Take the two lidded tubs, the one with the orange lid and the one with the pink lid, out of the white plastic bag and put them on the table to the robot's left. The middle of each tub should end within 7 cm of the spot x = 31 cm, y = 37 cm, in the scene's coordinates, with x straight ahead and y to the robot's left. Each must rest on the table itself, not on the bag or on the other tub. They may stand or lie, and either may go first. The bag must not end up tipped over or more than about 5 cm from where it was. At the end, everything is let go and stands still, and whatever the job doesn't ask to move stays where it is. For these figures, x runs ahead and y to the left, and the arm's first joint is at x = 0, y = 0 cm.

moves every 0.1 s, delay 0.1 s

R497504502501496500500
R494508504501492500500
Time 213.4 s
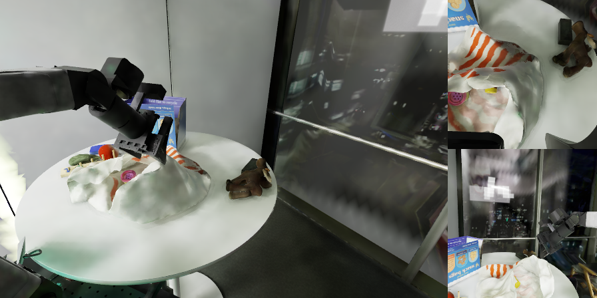C526 R457568376529570565593497462075

R487517509502484501500
R481527512502477501500
R475537515502470501500
R472539517504465501500
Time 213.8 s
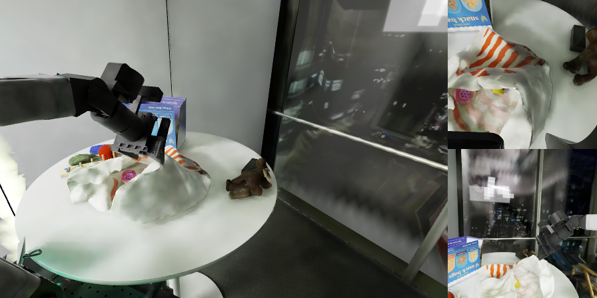C526 R453573379517568571598499478075

R470539520505462501500
R470539522506461501500
R469540523506460501500
R469541521506460502500
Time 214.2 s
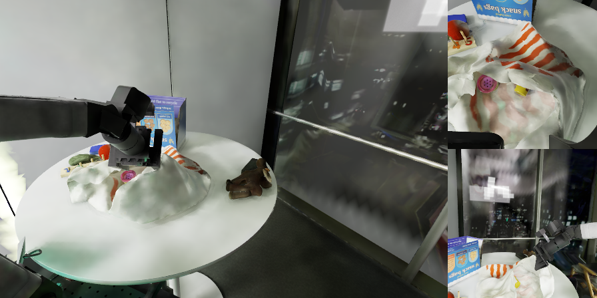C526 R445582384493565575600500509075

R472536517506465502500
R475531514505469501500
R481523508504478501500
R485518504503484501500
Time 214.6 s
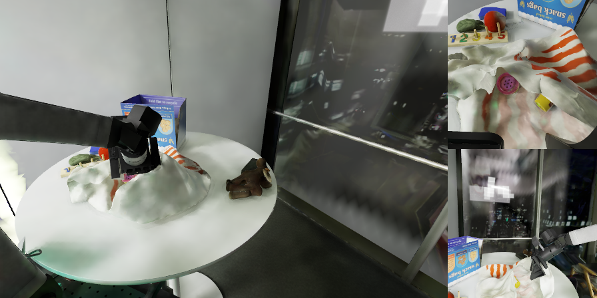C526 R438591390467561572591501541075

R490513501502490501500
R492512499500493501500
R494513497498495502500
R494515495497496502500
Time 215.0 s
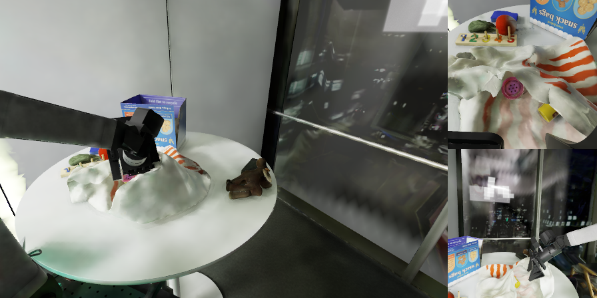C526 R437591391463558572588498547075

R494515495497497502500
R495514495497498502500
R496513495497498502500
R497510496497499502500
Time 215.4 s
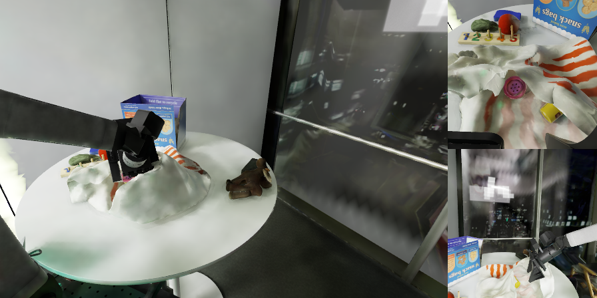C526 R436593391461559571587499549075

R498505498
R499501499
hold
hold
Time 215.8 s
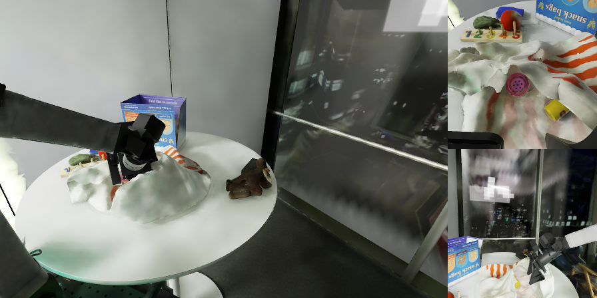C526 R435594390460559570587501550075

hold
R495505505
R491511512
R484520522
R481526530
R482528536501503499500
R484525539502505498500
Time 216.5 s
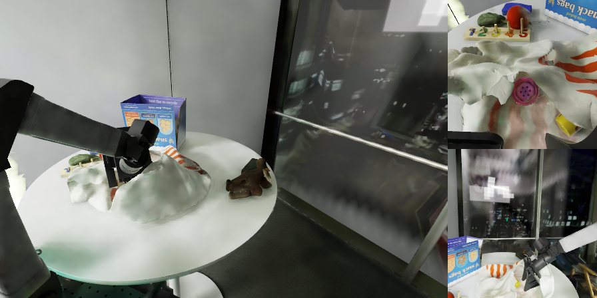C526 R427603396455561566584504554075

R490519537503506498500
R493513535504506498500
R497507535505506498500
R497504536506505498500
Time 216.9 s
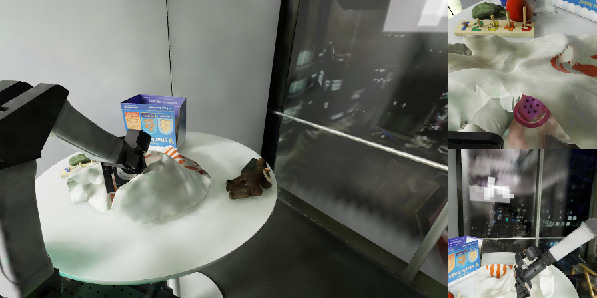C526 R421613403456562565585505553075

R497501535506505498500
R497499533506504498500
R501495525505504498500
R504492520505504498500
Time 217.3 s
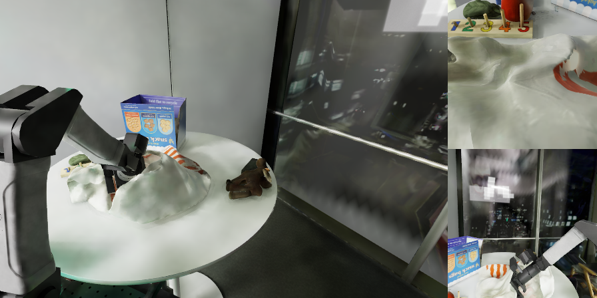C526 R419616409457561566585503552075

R505491515504504498500
R505491513503504499500
R504492512503503499500
R504492512503503499500
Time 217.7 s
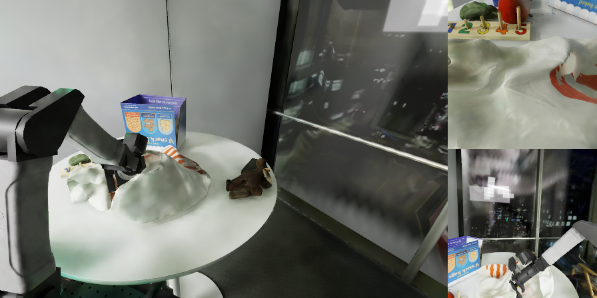C526 R419616410458561567586503551075

R503493510503502499500
R502496506
R501499502
hold
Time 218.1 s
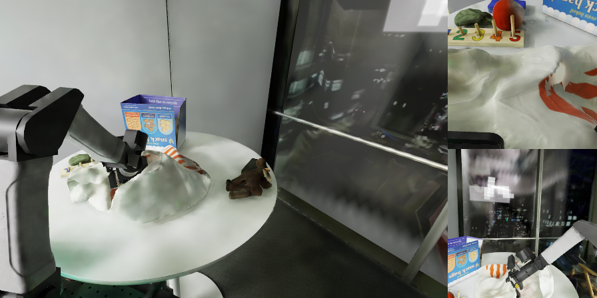C526 R420614413460559570587500550075

hold
hold
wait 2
R499500500500500500460
R499500499500500500460
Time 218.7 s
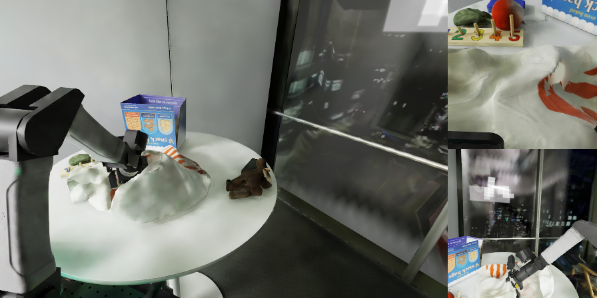C526 R420614413460559570587500549061

R499500499500500500460
R500501499499500500460
R500501499499500500460
R500501499499500500460
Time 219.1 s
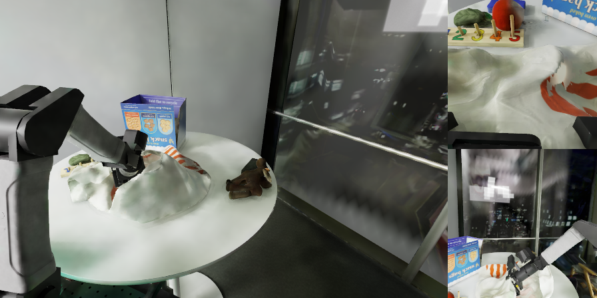C526 R420614413460559570587500550047

R500499499496500500490
R500497499493500500490
R500496499491500500490
R500495499490500500490
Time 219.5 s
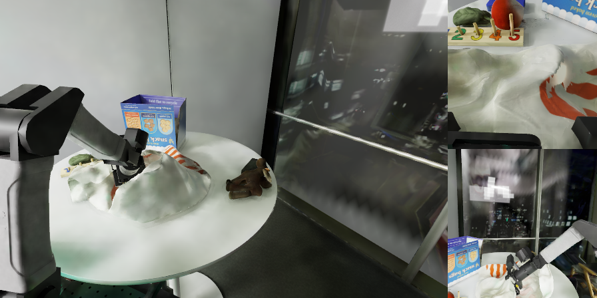C526 R420613414460563567587502549047

R500492496490500500490
R500489493491500500490
R499481489493500500490
R499474486495500500490
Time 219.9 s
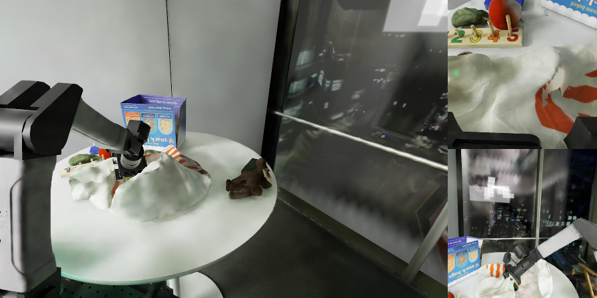C526 R420610414460567562587506549047

R496458477496499500490
R494441471497499500490
R489431462495499500490
R484433455492499500490
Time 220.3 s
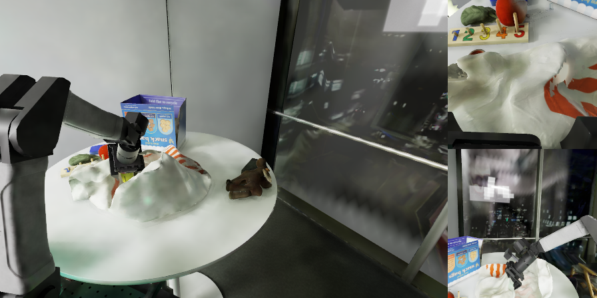C526 R419599408460571558587510548047

R484452455490500500490
R487471457488500500490
R494489468490501500490
R499496479493502500490
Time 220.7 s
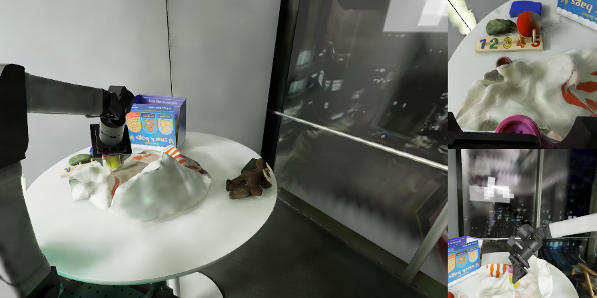C526 R414587398459575552586513549047

R501495488497501500490
R501492493
R501491495
R501490497
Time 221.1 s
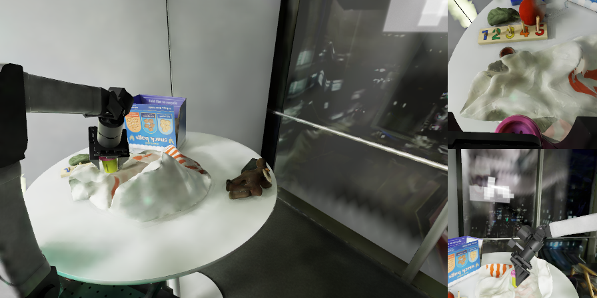C526 R414588396460578549587515547047

R501490498
R501491499
R501494500
R500498501
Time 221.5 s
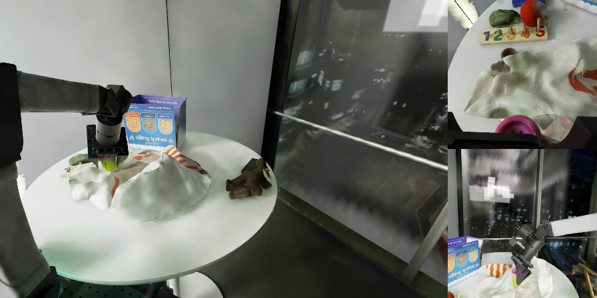C526 R414586395460577550587514548047

hold
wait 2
R491501504500504500490
R482502507500508500490
R465502514500515500490
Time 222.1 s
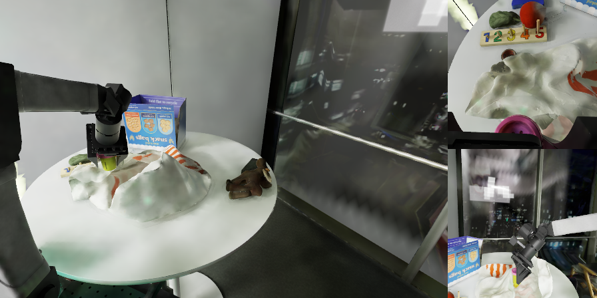C526 R413586395461577551588514546047

R451502520501522500490
R440504526501529500490
R437506531501535501490
R439511536501541501490
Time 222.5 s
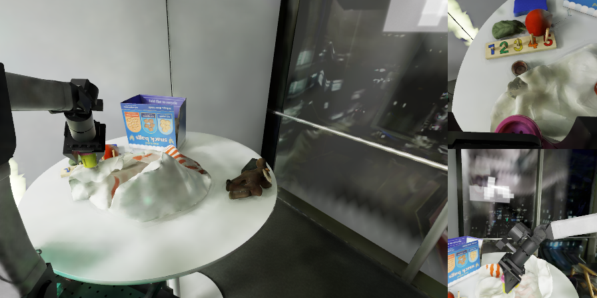C526 R392585399471578556594513532047

R442515539502545501490
R448526536502540500490
R453535533502534500490
R464551527501524500490
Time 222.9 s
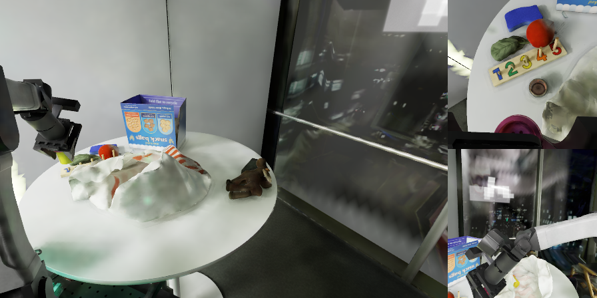C526 R371590408489578562599512502047

R472562523501517499490
R482559517502511499490
R486551515503507500490
R490539511504505501490
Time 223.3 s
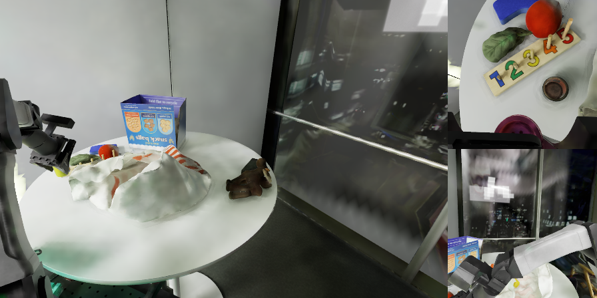C526 R363606412498579562599511490047

R493533508503504501490
R497533505502503500490
R499535502
R500532500
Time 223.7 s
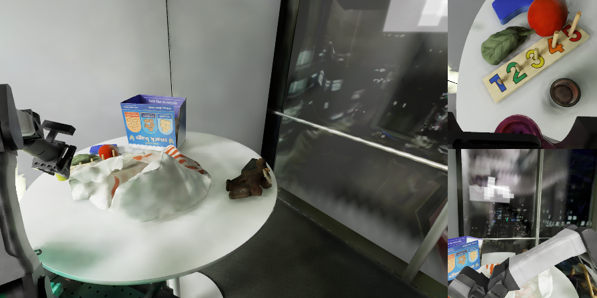C526 R362610414497576565598513489047

R501527499
R501521499
R501519498
R501519497
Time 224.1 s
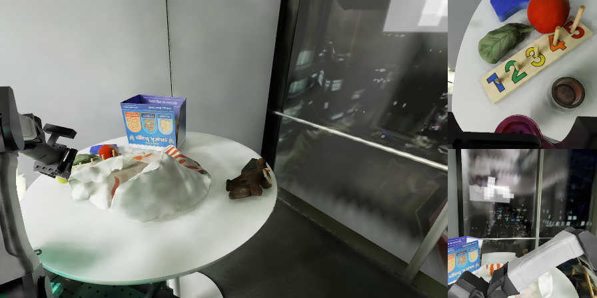C526 R361612415497576565598514489047

R502520496498501498490
R502518496498501498490
R501514497
R501506499
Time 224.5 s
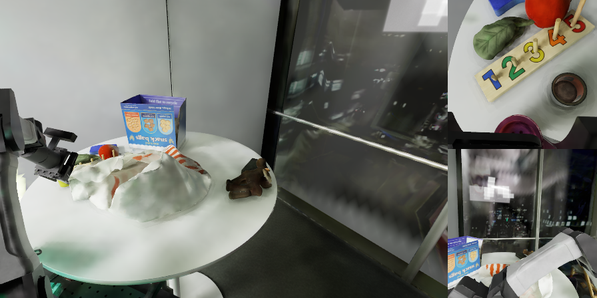C526 R362617414499577564599512487047

hold
hold
hold
hold
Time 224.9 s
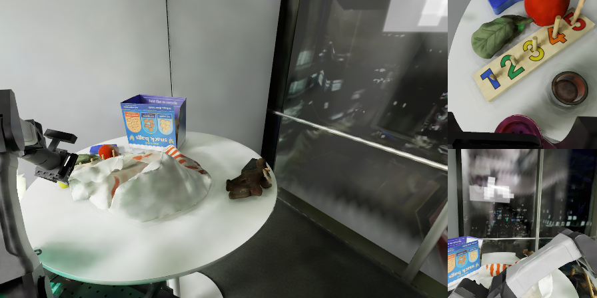C526 R362617414499576565598512487047

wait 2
R501501499499500499520
R500501499499500499520
R500501499499500499520
hold
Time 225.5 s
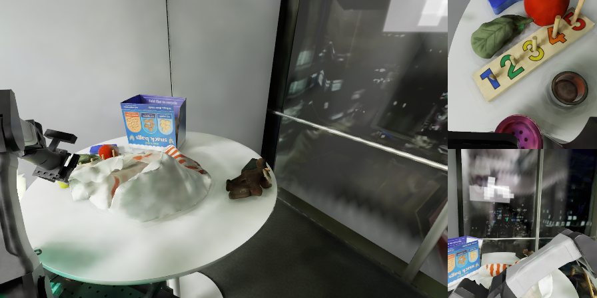C526 R362617414499577564598512487067

hold
hold
R500498499
R500489494
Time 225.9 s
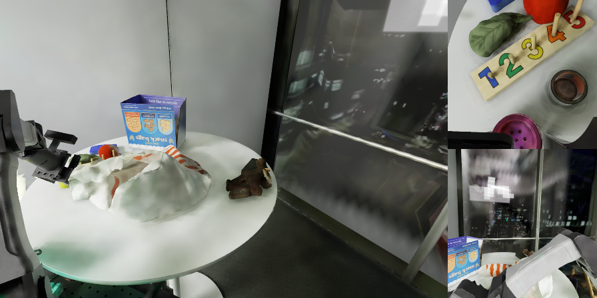C526 R362618414500577564599511487067

R500480488
R502465478
R504450470
R516438469503501501500
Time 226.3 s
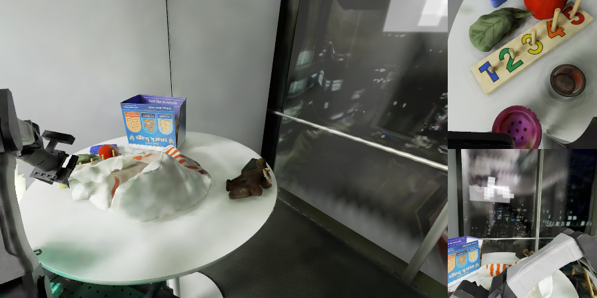C526 R362614409501579562599509487067

R528435471506503500500
R550443476507506498500
R566453480507507495500
R578460484507508493506
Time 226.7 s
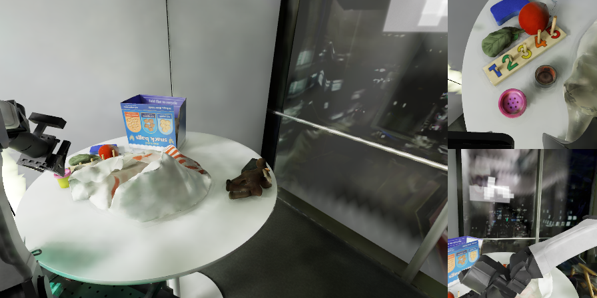C526 R371596401502574567598511485067

R584463487508509492505
R584469486509508491506
R582475485510506491500
R581489486510505492500
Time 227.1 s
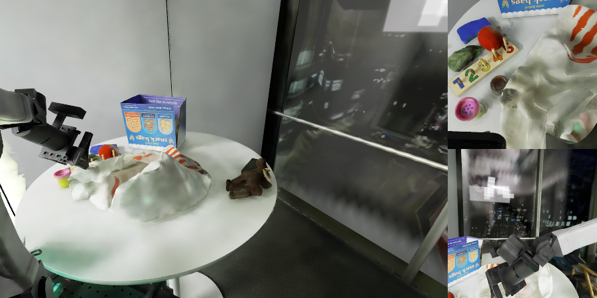C526 R397588396515570570597504475073

R579498490510504492500
R574509492511503493500
R568515495512501494500
R556515498512499496500
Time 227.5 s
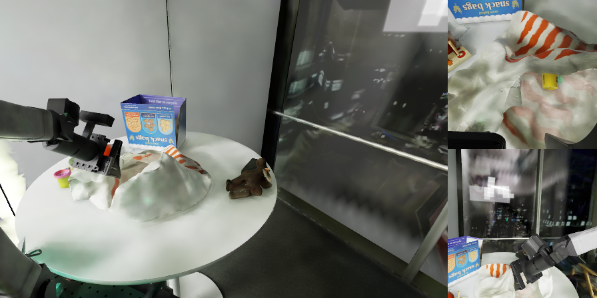C526 R424594389528566570594497465073

R547511502513498496500
R530500508514496497500
R518492510513495498500
R507485512512495498500
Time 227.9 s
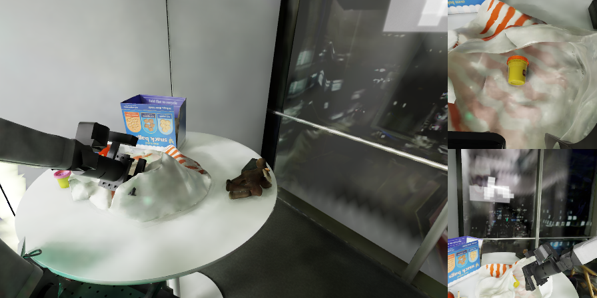C526 R438602386532563571592495462073

R502483511511495499500
R500485507508496499500
R500489504506497500500
R501490502505498500500
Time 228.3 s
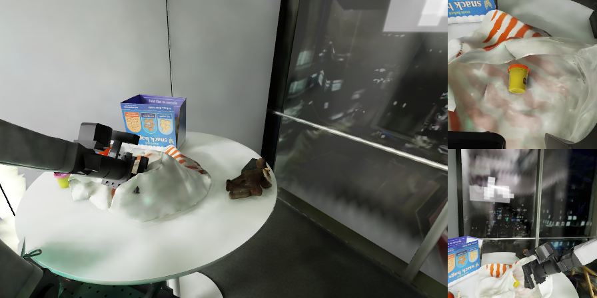C526 R438600389530560574593497464073

R501490502506498500500
R501491502505498499500
R500495501503499499500
R500498501
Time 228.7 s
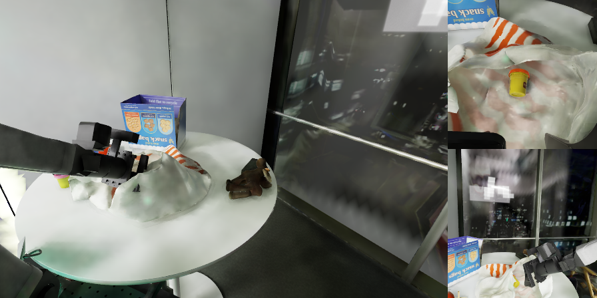C526 R438598389530556578594498465073

hold
R500502499
R500502499
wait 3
R502505508497500501500
R504510517495501502500
R508517532491502504500
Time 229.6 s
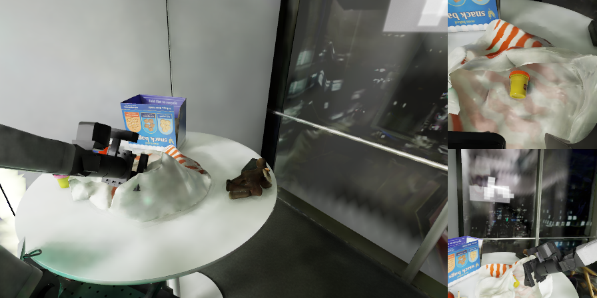C526 R439599390530557577594497465073

R511518544489502505500
R513519547488503506500
R512521544487503506500
R509523533489502505500
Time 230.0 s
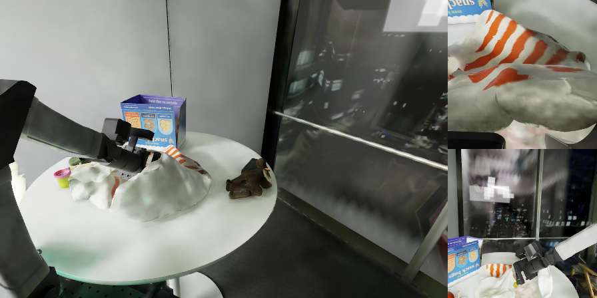C526 R443605406530566569593497463073

R507524525491502504500
R506525517494501504500
R507525518496501503500
R507522518498501502500
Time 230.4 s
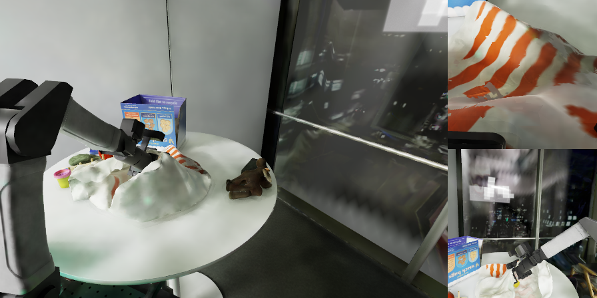C526 R445613412528571564593497463073

R507517520
R504508518
R503501515
R503497512
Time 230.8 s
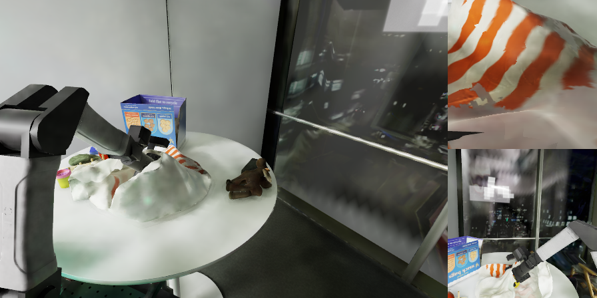C526 R446618415528573563593497463073

R503498510
R503498509
R503498509
R502499507
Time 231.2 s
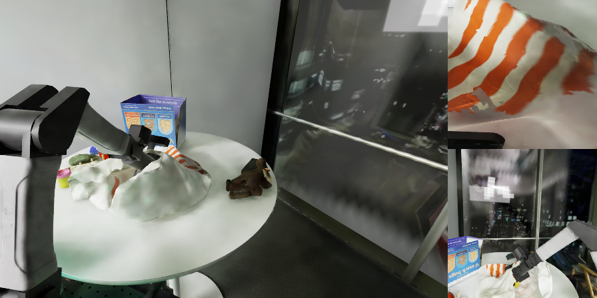C526 R447617417528572564593497463073

R501501504
R500503500
R500502499
hold
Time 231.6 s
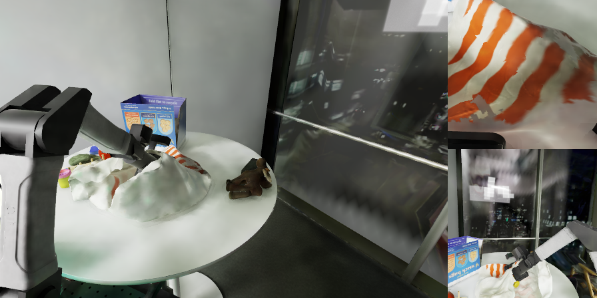C526 R447617418528571564593497463073

hold
hold
R499500500499500500460
R499500500499500500460
R499500500499500500460
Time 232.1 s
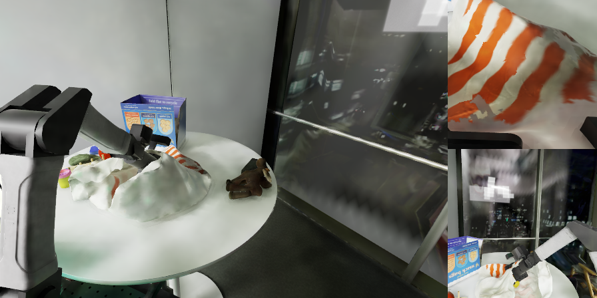C526 R447617418528571564593498463040

R499501498499500500461
R499502498499500501463
R499501498499500501463
R499501498499500500463
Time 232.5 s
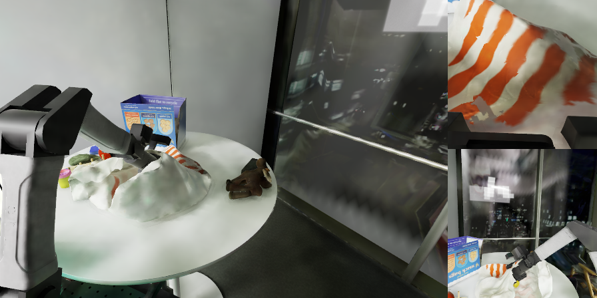C526 R447617418528571564593498463038

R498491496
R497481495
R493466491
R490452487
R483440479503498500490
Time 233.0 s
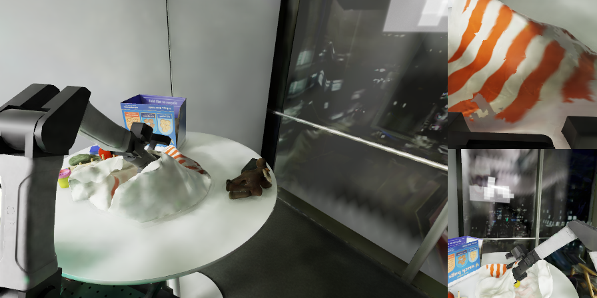C526 R446615415527575560593497462038

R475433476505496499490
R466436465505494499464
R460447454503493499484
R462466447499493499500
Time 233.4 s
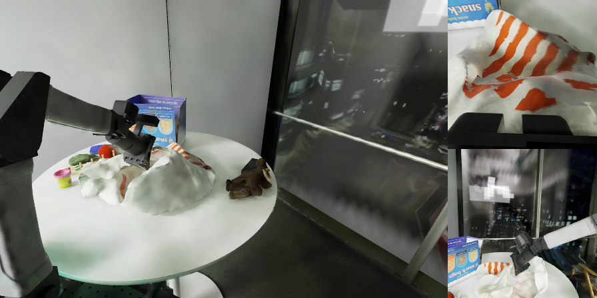C526 R437592409523569568595500468000

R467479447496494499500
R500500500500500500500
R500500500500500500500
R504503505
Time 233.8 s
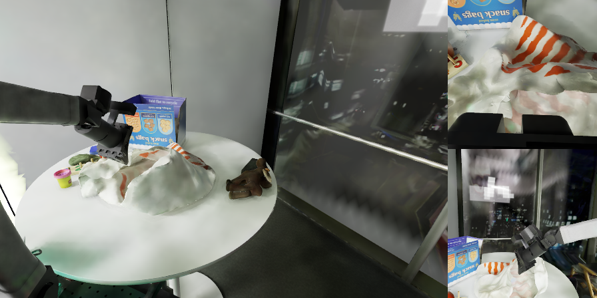C526 R430588402519570568596500473000

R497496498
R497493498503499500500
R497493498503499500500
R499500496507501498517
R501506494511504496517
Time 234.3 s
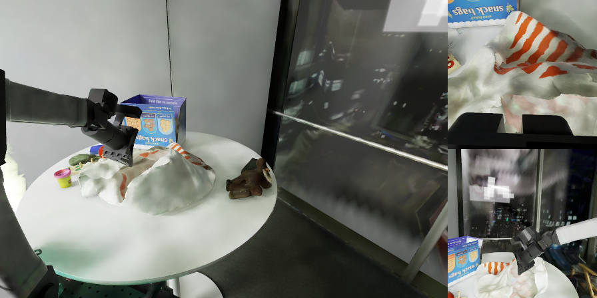C526 R431589402520570568596500472002

R505515492515507494538
R509518495519510492520
R513516500523512491536
R514511503527514491520
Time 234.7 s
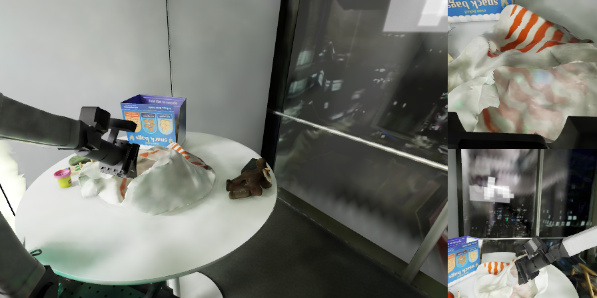C526 R431600395528564572594496467051

R513501508526512492524
R511492510525511494508
R509484513521508496507
R506485511515506498500
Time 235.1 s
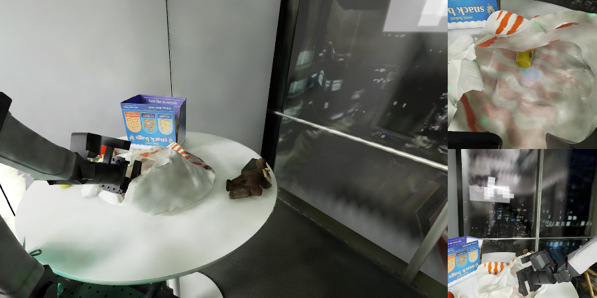C526 R434604395538548579591496459075

R504490507509504499500
R503496503505503499500
R502500500502502499500
R501502499
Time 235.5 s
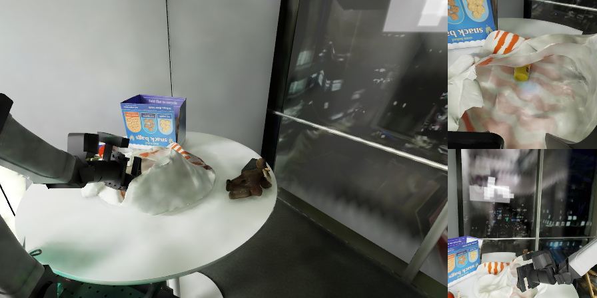C526 R435600397540542581590499456074

R501503498
R501504498
R501503499
hold
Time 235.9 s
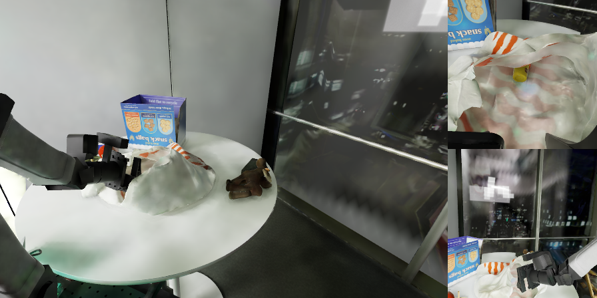C526 R435601396541542581589499455074

hold
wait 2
R503501508498500501500
R507503517496501502500
R513504533492502505500
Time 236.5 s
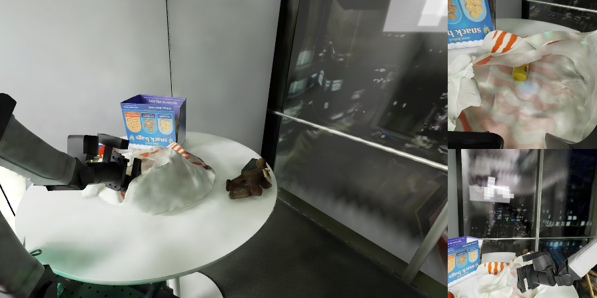C526 R435603397542543580589498455074

R518502546490503507500
R521502552487504508500
R520508550485503509500
R519515546481502510500
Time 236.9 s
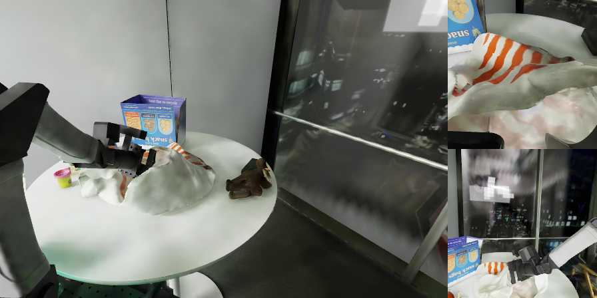C526 R442602416544551574586499449074

R519520541480502510500
R517522531481502509500
R513524522483501509500
R510524513486500507500
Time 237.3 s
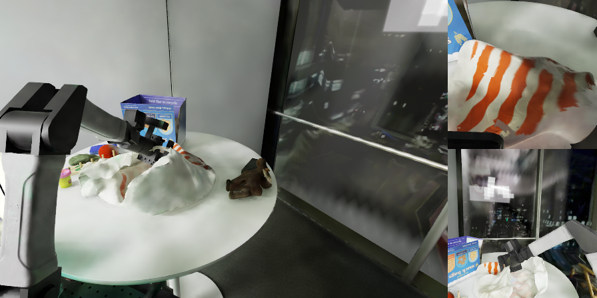C526 R449606432542563565584499446074

R509523510490500505500
R509522509493499503500
R510520511495499503500
R510516513497499502500
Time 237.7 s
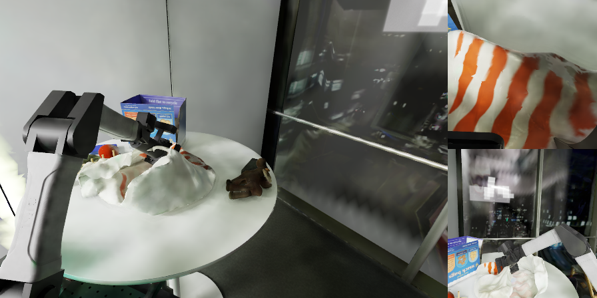C526 R452614436541569560584497446074

R510513514
R507507509
R505502505
R503498502
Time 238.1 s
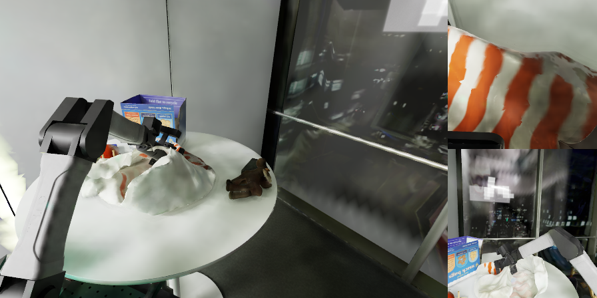C526 R454618439541569559584497445074

R503498502
R503498502
R503498502
R503499501
R502501499
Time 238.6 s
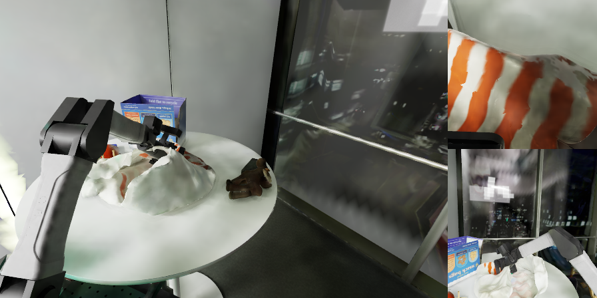C526 R454617440540569560584498446074

R500503498
R499503498
hold
hold
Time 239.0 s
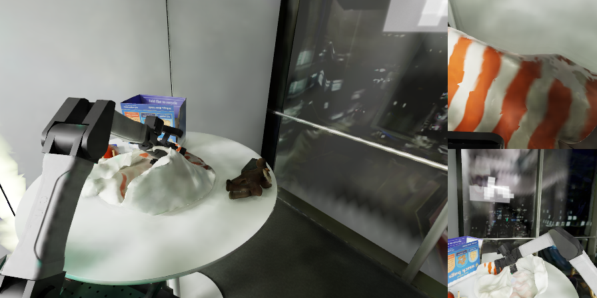C526 R454618439539571559584497447074

R500498501
R500498501
R500498501
R500498502
R500499501
R500499501
hold
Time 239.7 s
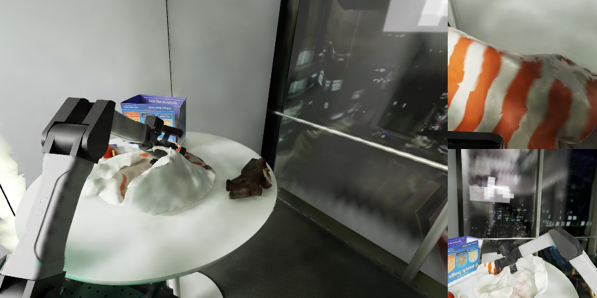C526 R454617439539571559584498447074

hold
R500500500500500500495
R500500501500500500495
R500500501500500500489
R500500500500500500489
R500500500500500500489
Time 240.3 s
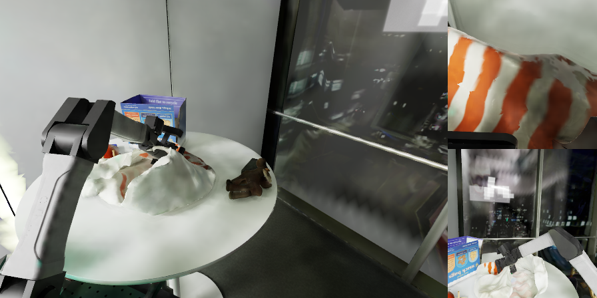C526 R454617439539571559584498447052

R500500500500500500489
R500500500500500500489
R500500500500500500489
R500500500500500500489
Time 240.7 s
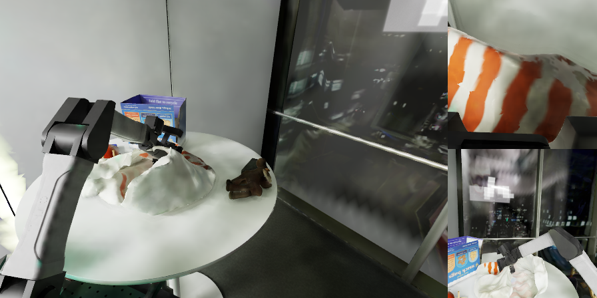C526 R454617439539571559584498447040

R500500500500500500489
R500500500500500500489
R500500500500500500495
R500499500500500500495
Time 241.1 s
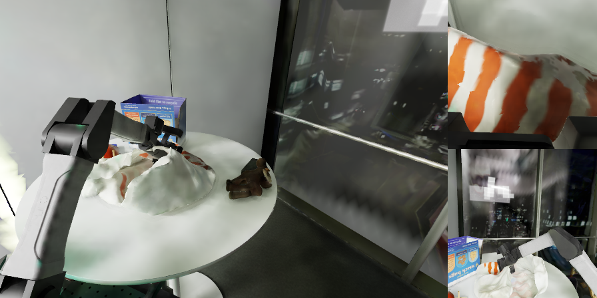C526 R454617439539571559584498447039

R498489497500500500495
R496479494500500500505
R491470486500499500500
R488460477500498500500
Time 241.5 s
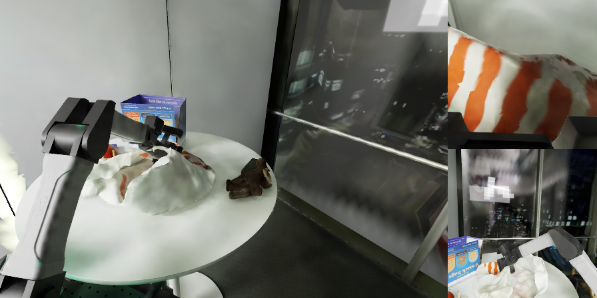C526 R454617439539571558585497447039

R478456461501494500500
R469455451503490500500
R461458445504487500500
R459460449505486500500
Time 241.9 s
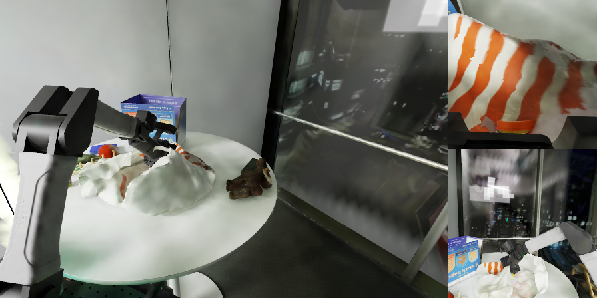C526 R447609423535574558588496452039

R457456452506486500500
R456451452506486500500
R459450454506487500500
R462454454504488500500
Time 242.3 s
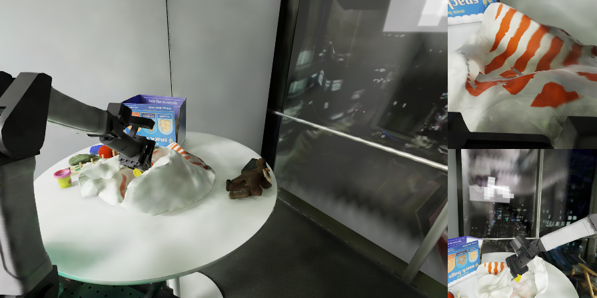C526 R433596408526571565594497465039

R473468462501492500500
R482483468498494500500
R492497477497497500500
R497503482497498500500
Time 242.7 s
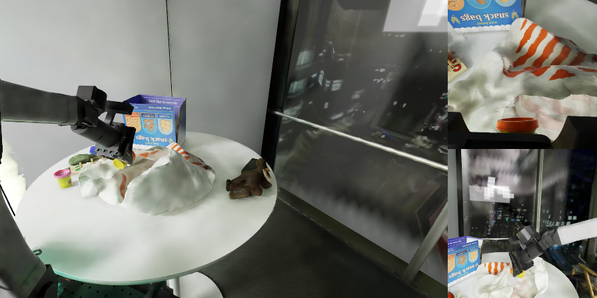C526 R426586401521569569596499472039

R498502487
R498498490
R498496492
R498495493
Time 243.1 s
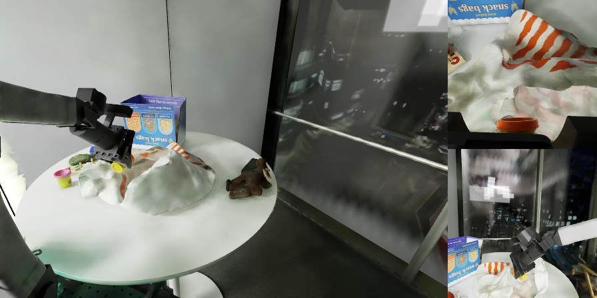C526 R426588399521571567596498472039

R498496494
R498497497
R499500498
R499502499
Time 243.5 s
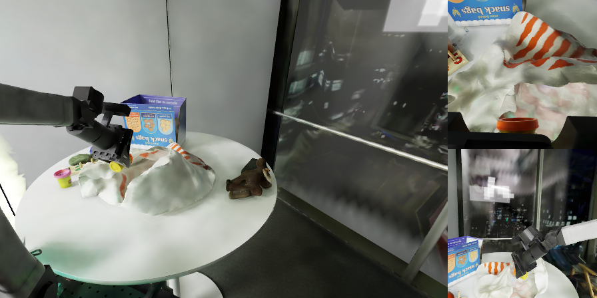C526 R426586398520570569596498473039

hold
hold
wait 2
R491499501
R481499500500498500500
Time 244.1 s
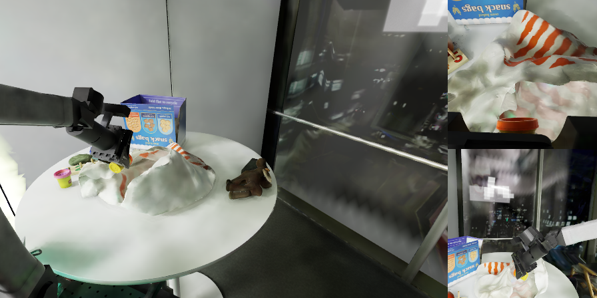C526 R425587398520570568596498474039

R462499500500496500500
R450499499500495500500
R439499499500495500500
R433498501500496500500
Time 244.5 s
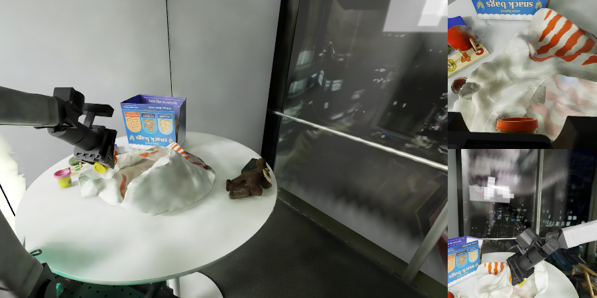C526 R408587396512571570599498485039

R431502504500497500500
R432506505501497500500
R437520504500499500500
R441531505500501500500
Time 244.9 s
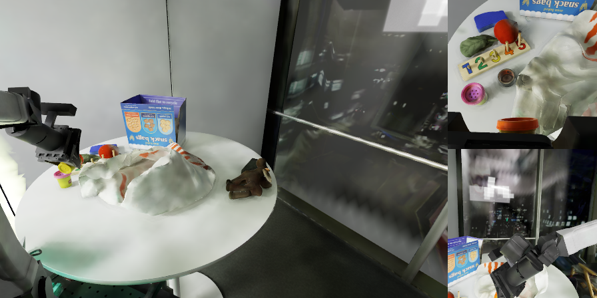C526 R386588395505571571600498496039

R453544508501504500500
R461552511503506501500
R474546514505507502500
R483541513506507502500
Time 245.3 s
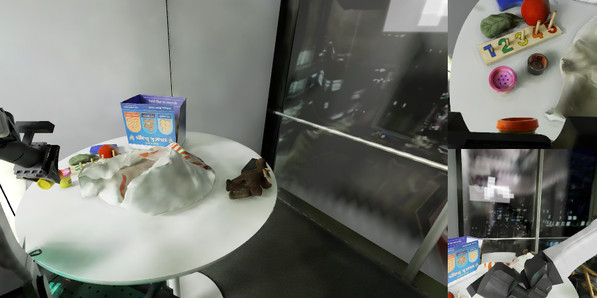C526 R369605393504573568600495499039

R491531512505506502500
R493524513505505503500
R495520512505505503500
R497521510504504502500
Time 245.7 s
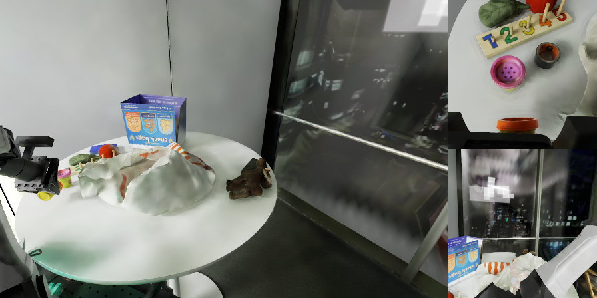C526 R367613394505572569600496497039

R499517508503504501500
R499513507502503500500
R499508507502503500500
R500506506502503500500
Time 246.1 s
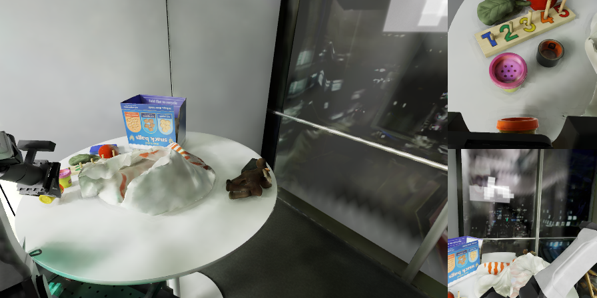C526 R367615394505571570600497497039

R500506506502503500500
R501507505502503500500
R501506504501503500500
R501504502
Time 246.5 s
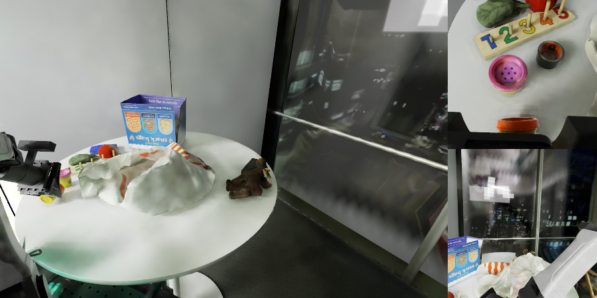C526 R367617396506570571600497495039

R501502501
hold
hold
hold
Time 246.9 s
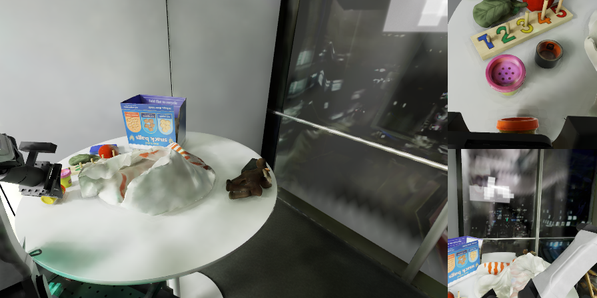C526 R367617396507570571600497493039

hold
R500500500500500500524
R500500500500500500524
R500500500500500499517
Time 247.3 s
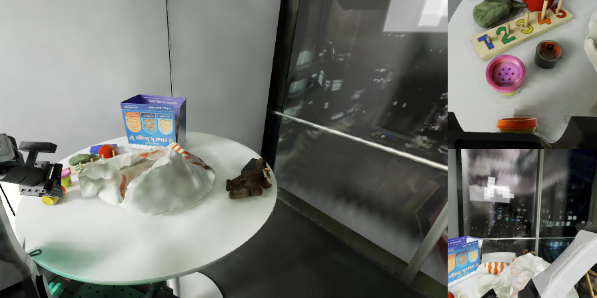C526 R367617396507570571600497493065

hold
hold
hold
hold
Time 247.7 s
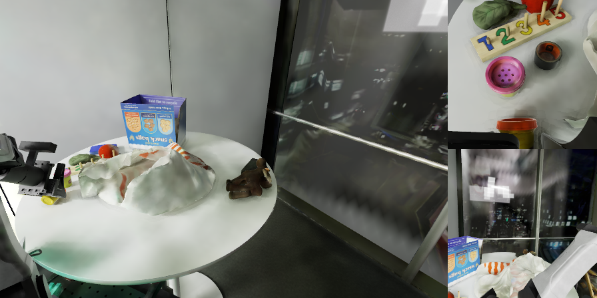C526 R367617396507569572600497493063

R500491494
R500482489
R499464481499499500506
R499445476500500501506
R499430475502500503508
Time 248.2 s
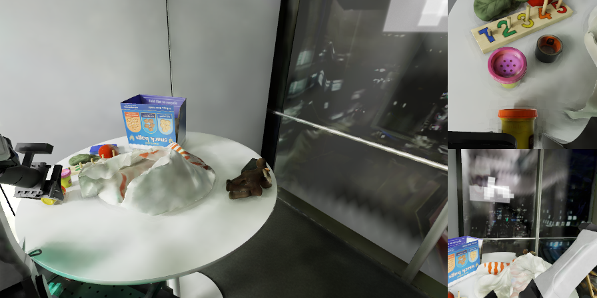C526 R366614391508572569600494495070

R499426476503501503500
R503443479
R506463481
R509483486498502498500
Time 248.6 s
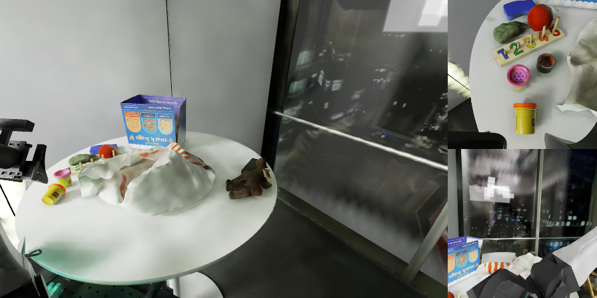C526 R363594386504568573600499495073

R510492490497502498500
R507491494
R505489497
R503487499
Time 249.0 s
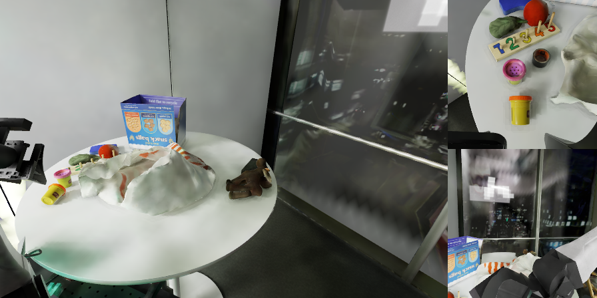C526 R365595384507571570600495494073

R501487500
R501487501502500502500
R501489501
R501493501
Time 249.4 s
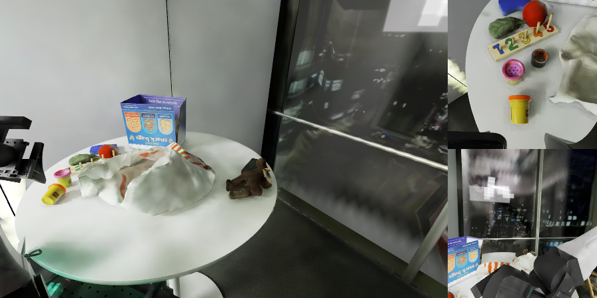C526 R366593383507570571600497494073

hold
hold
R500503500
R500503500
R500503500
R500502500
R500502500
R500502500
R500502500
R500502500
R500502500
R499502500
R499502499
R499502500
R500502500
R500502500
R500502500
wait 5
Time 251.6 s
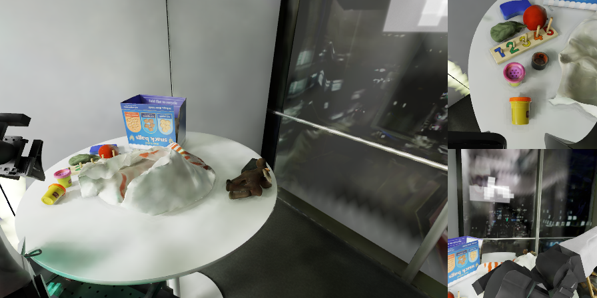C526 R366592383506570571600497494073

hold
hold
hold
hold
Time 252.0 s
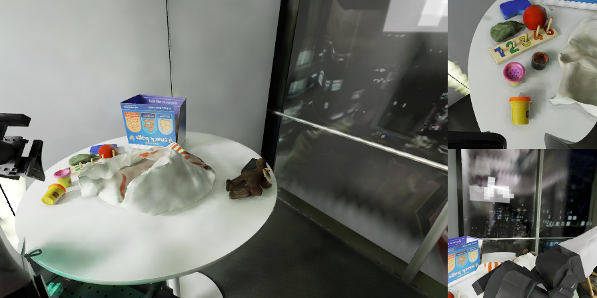C526 R366592383506570571600497494073

done
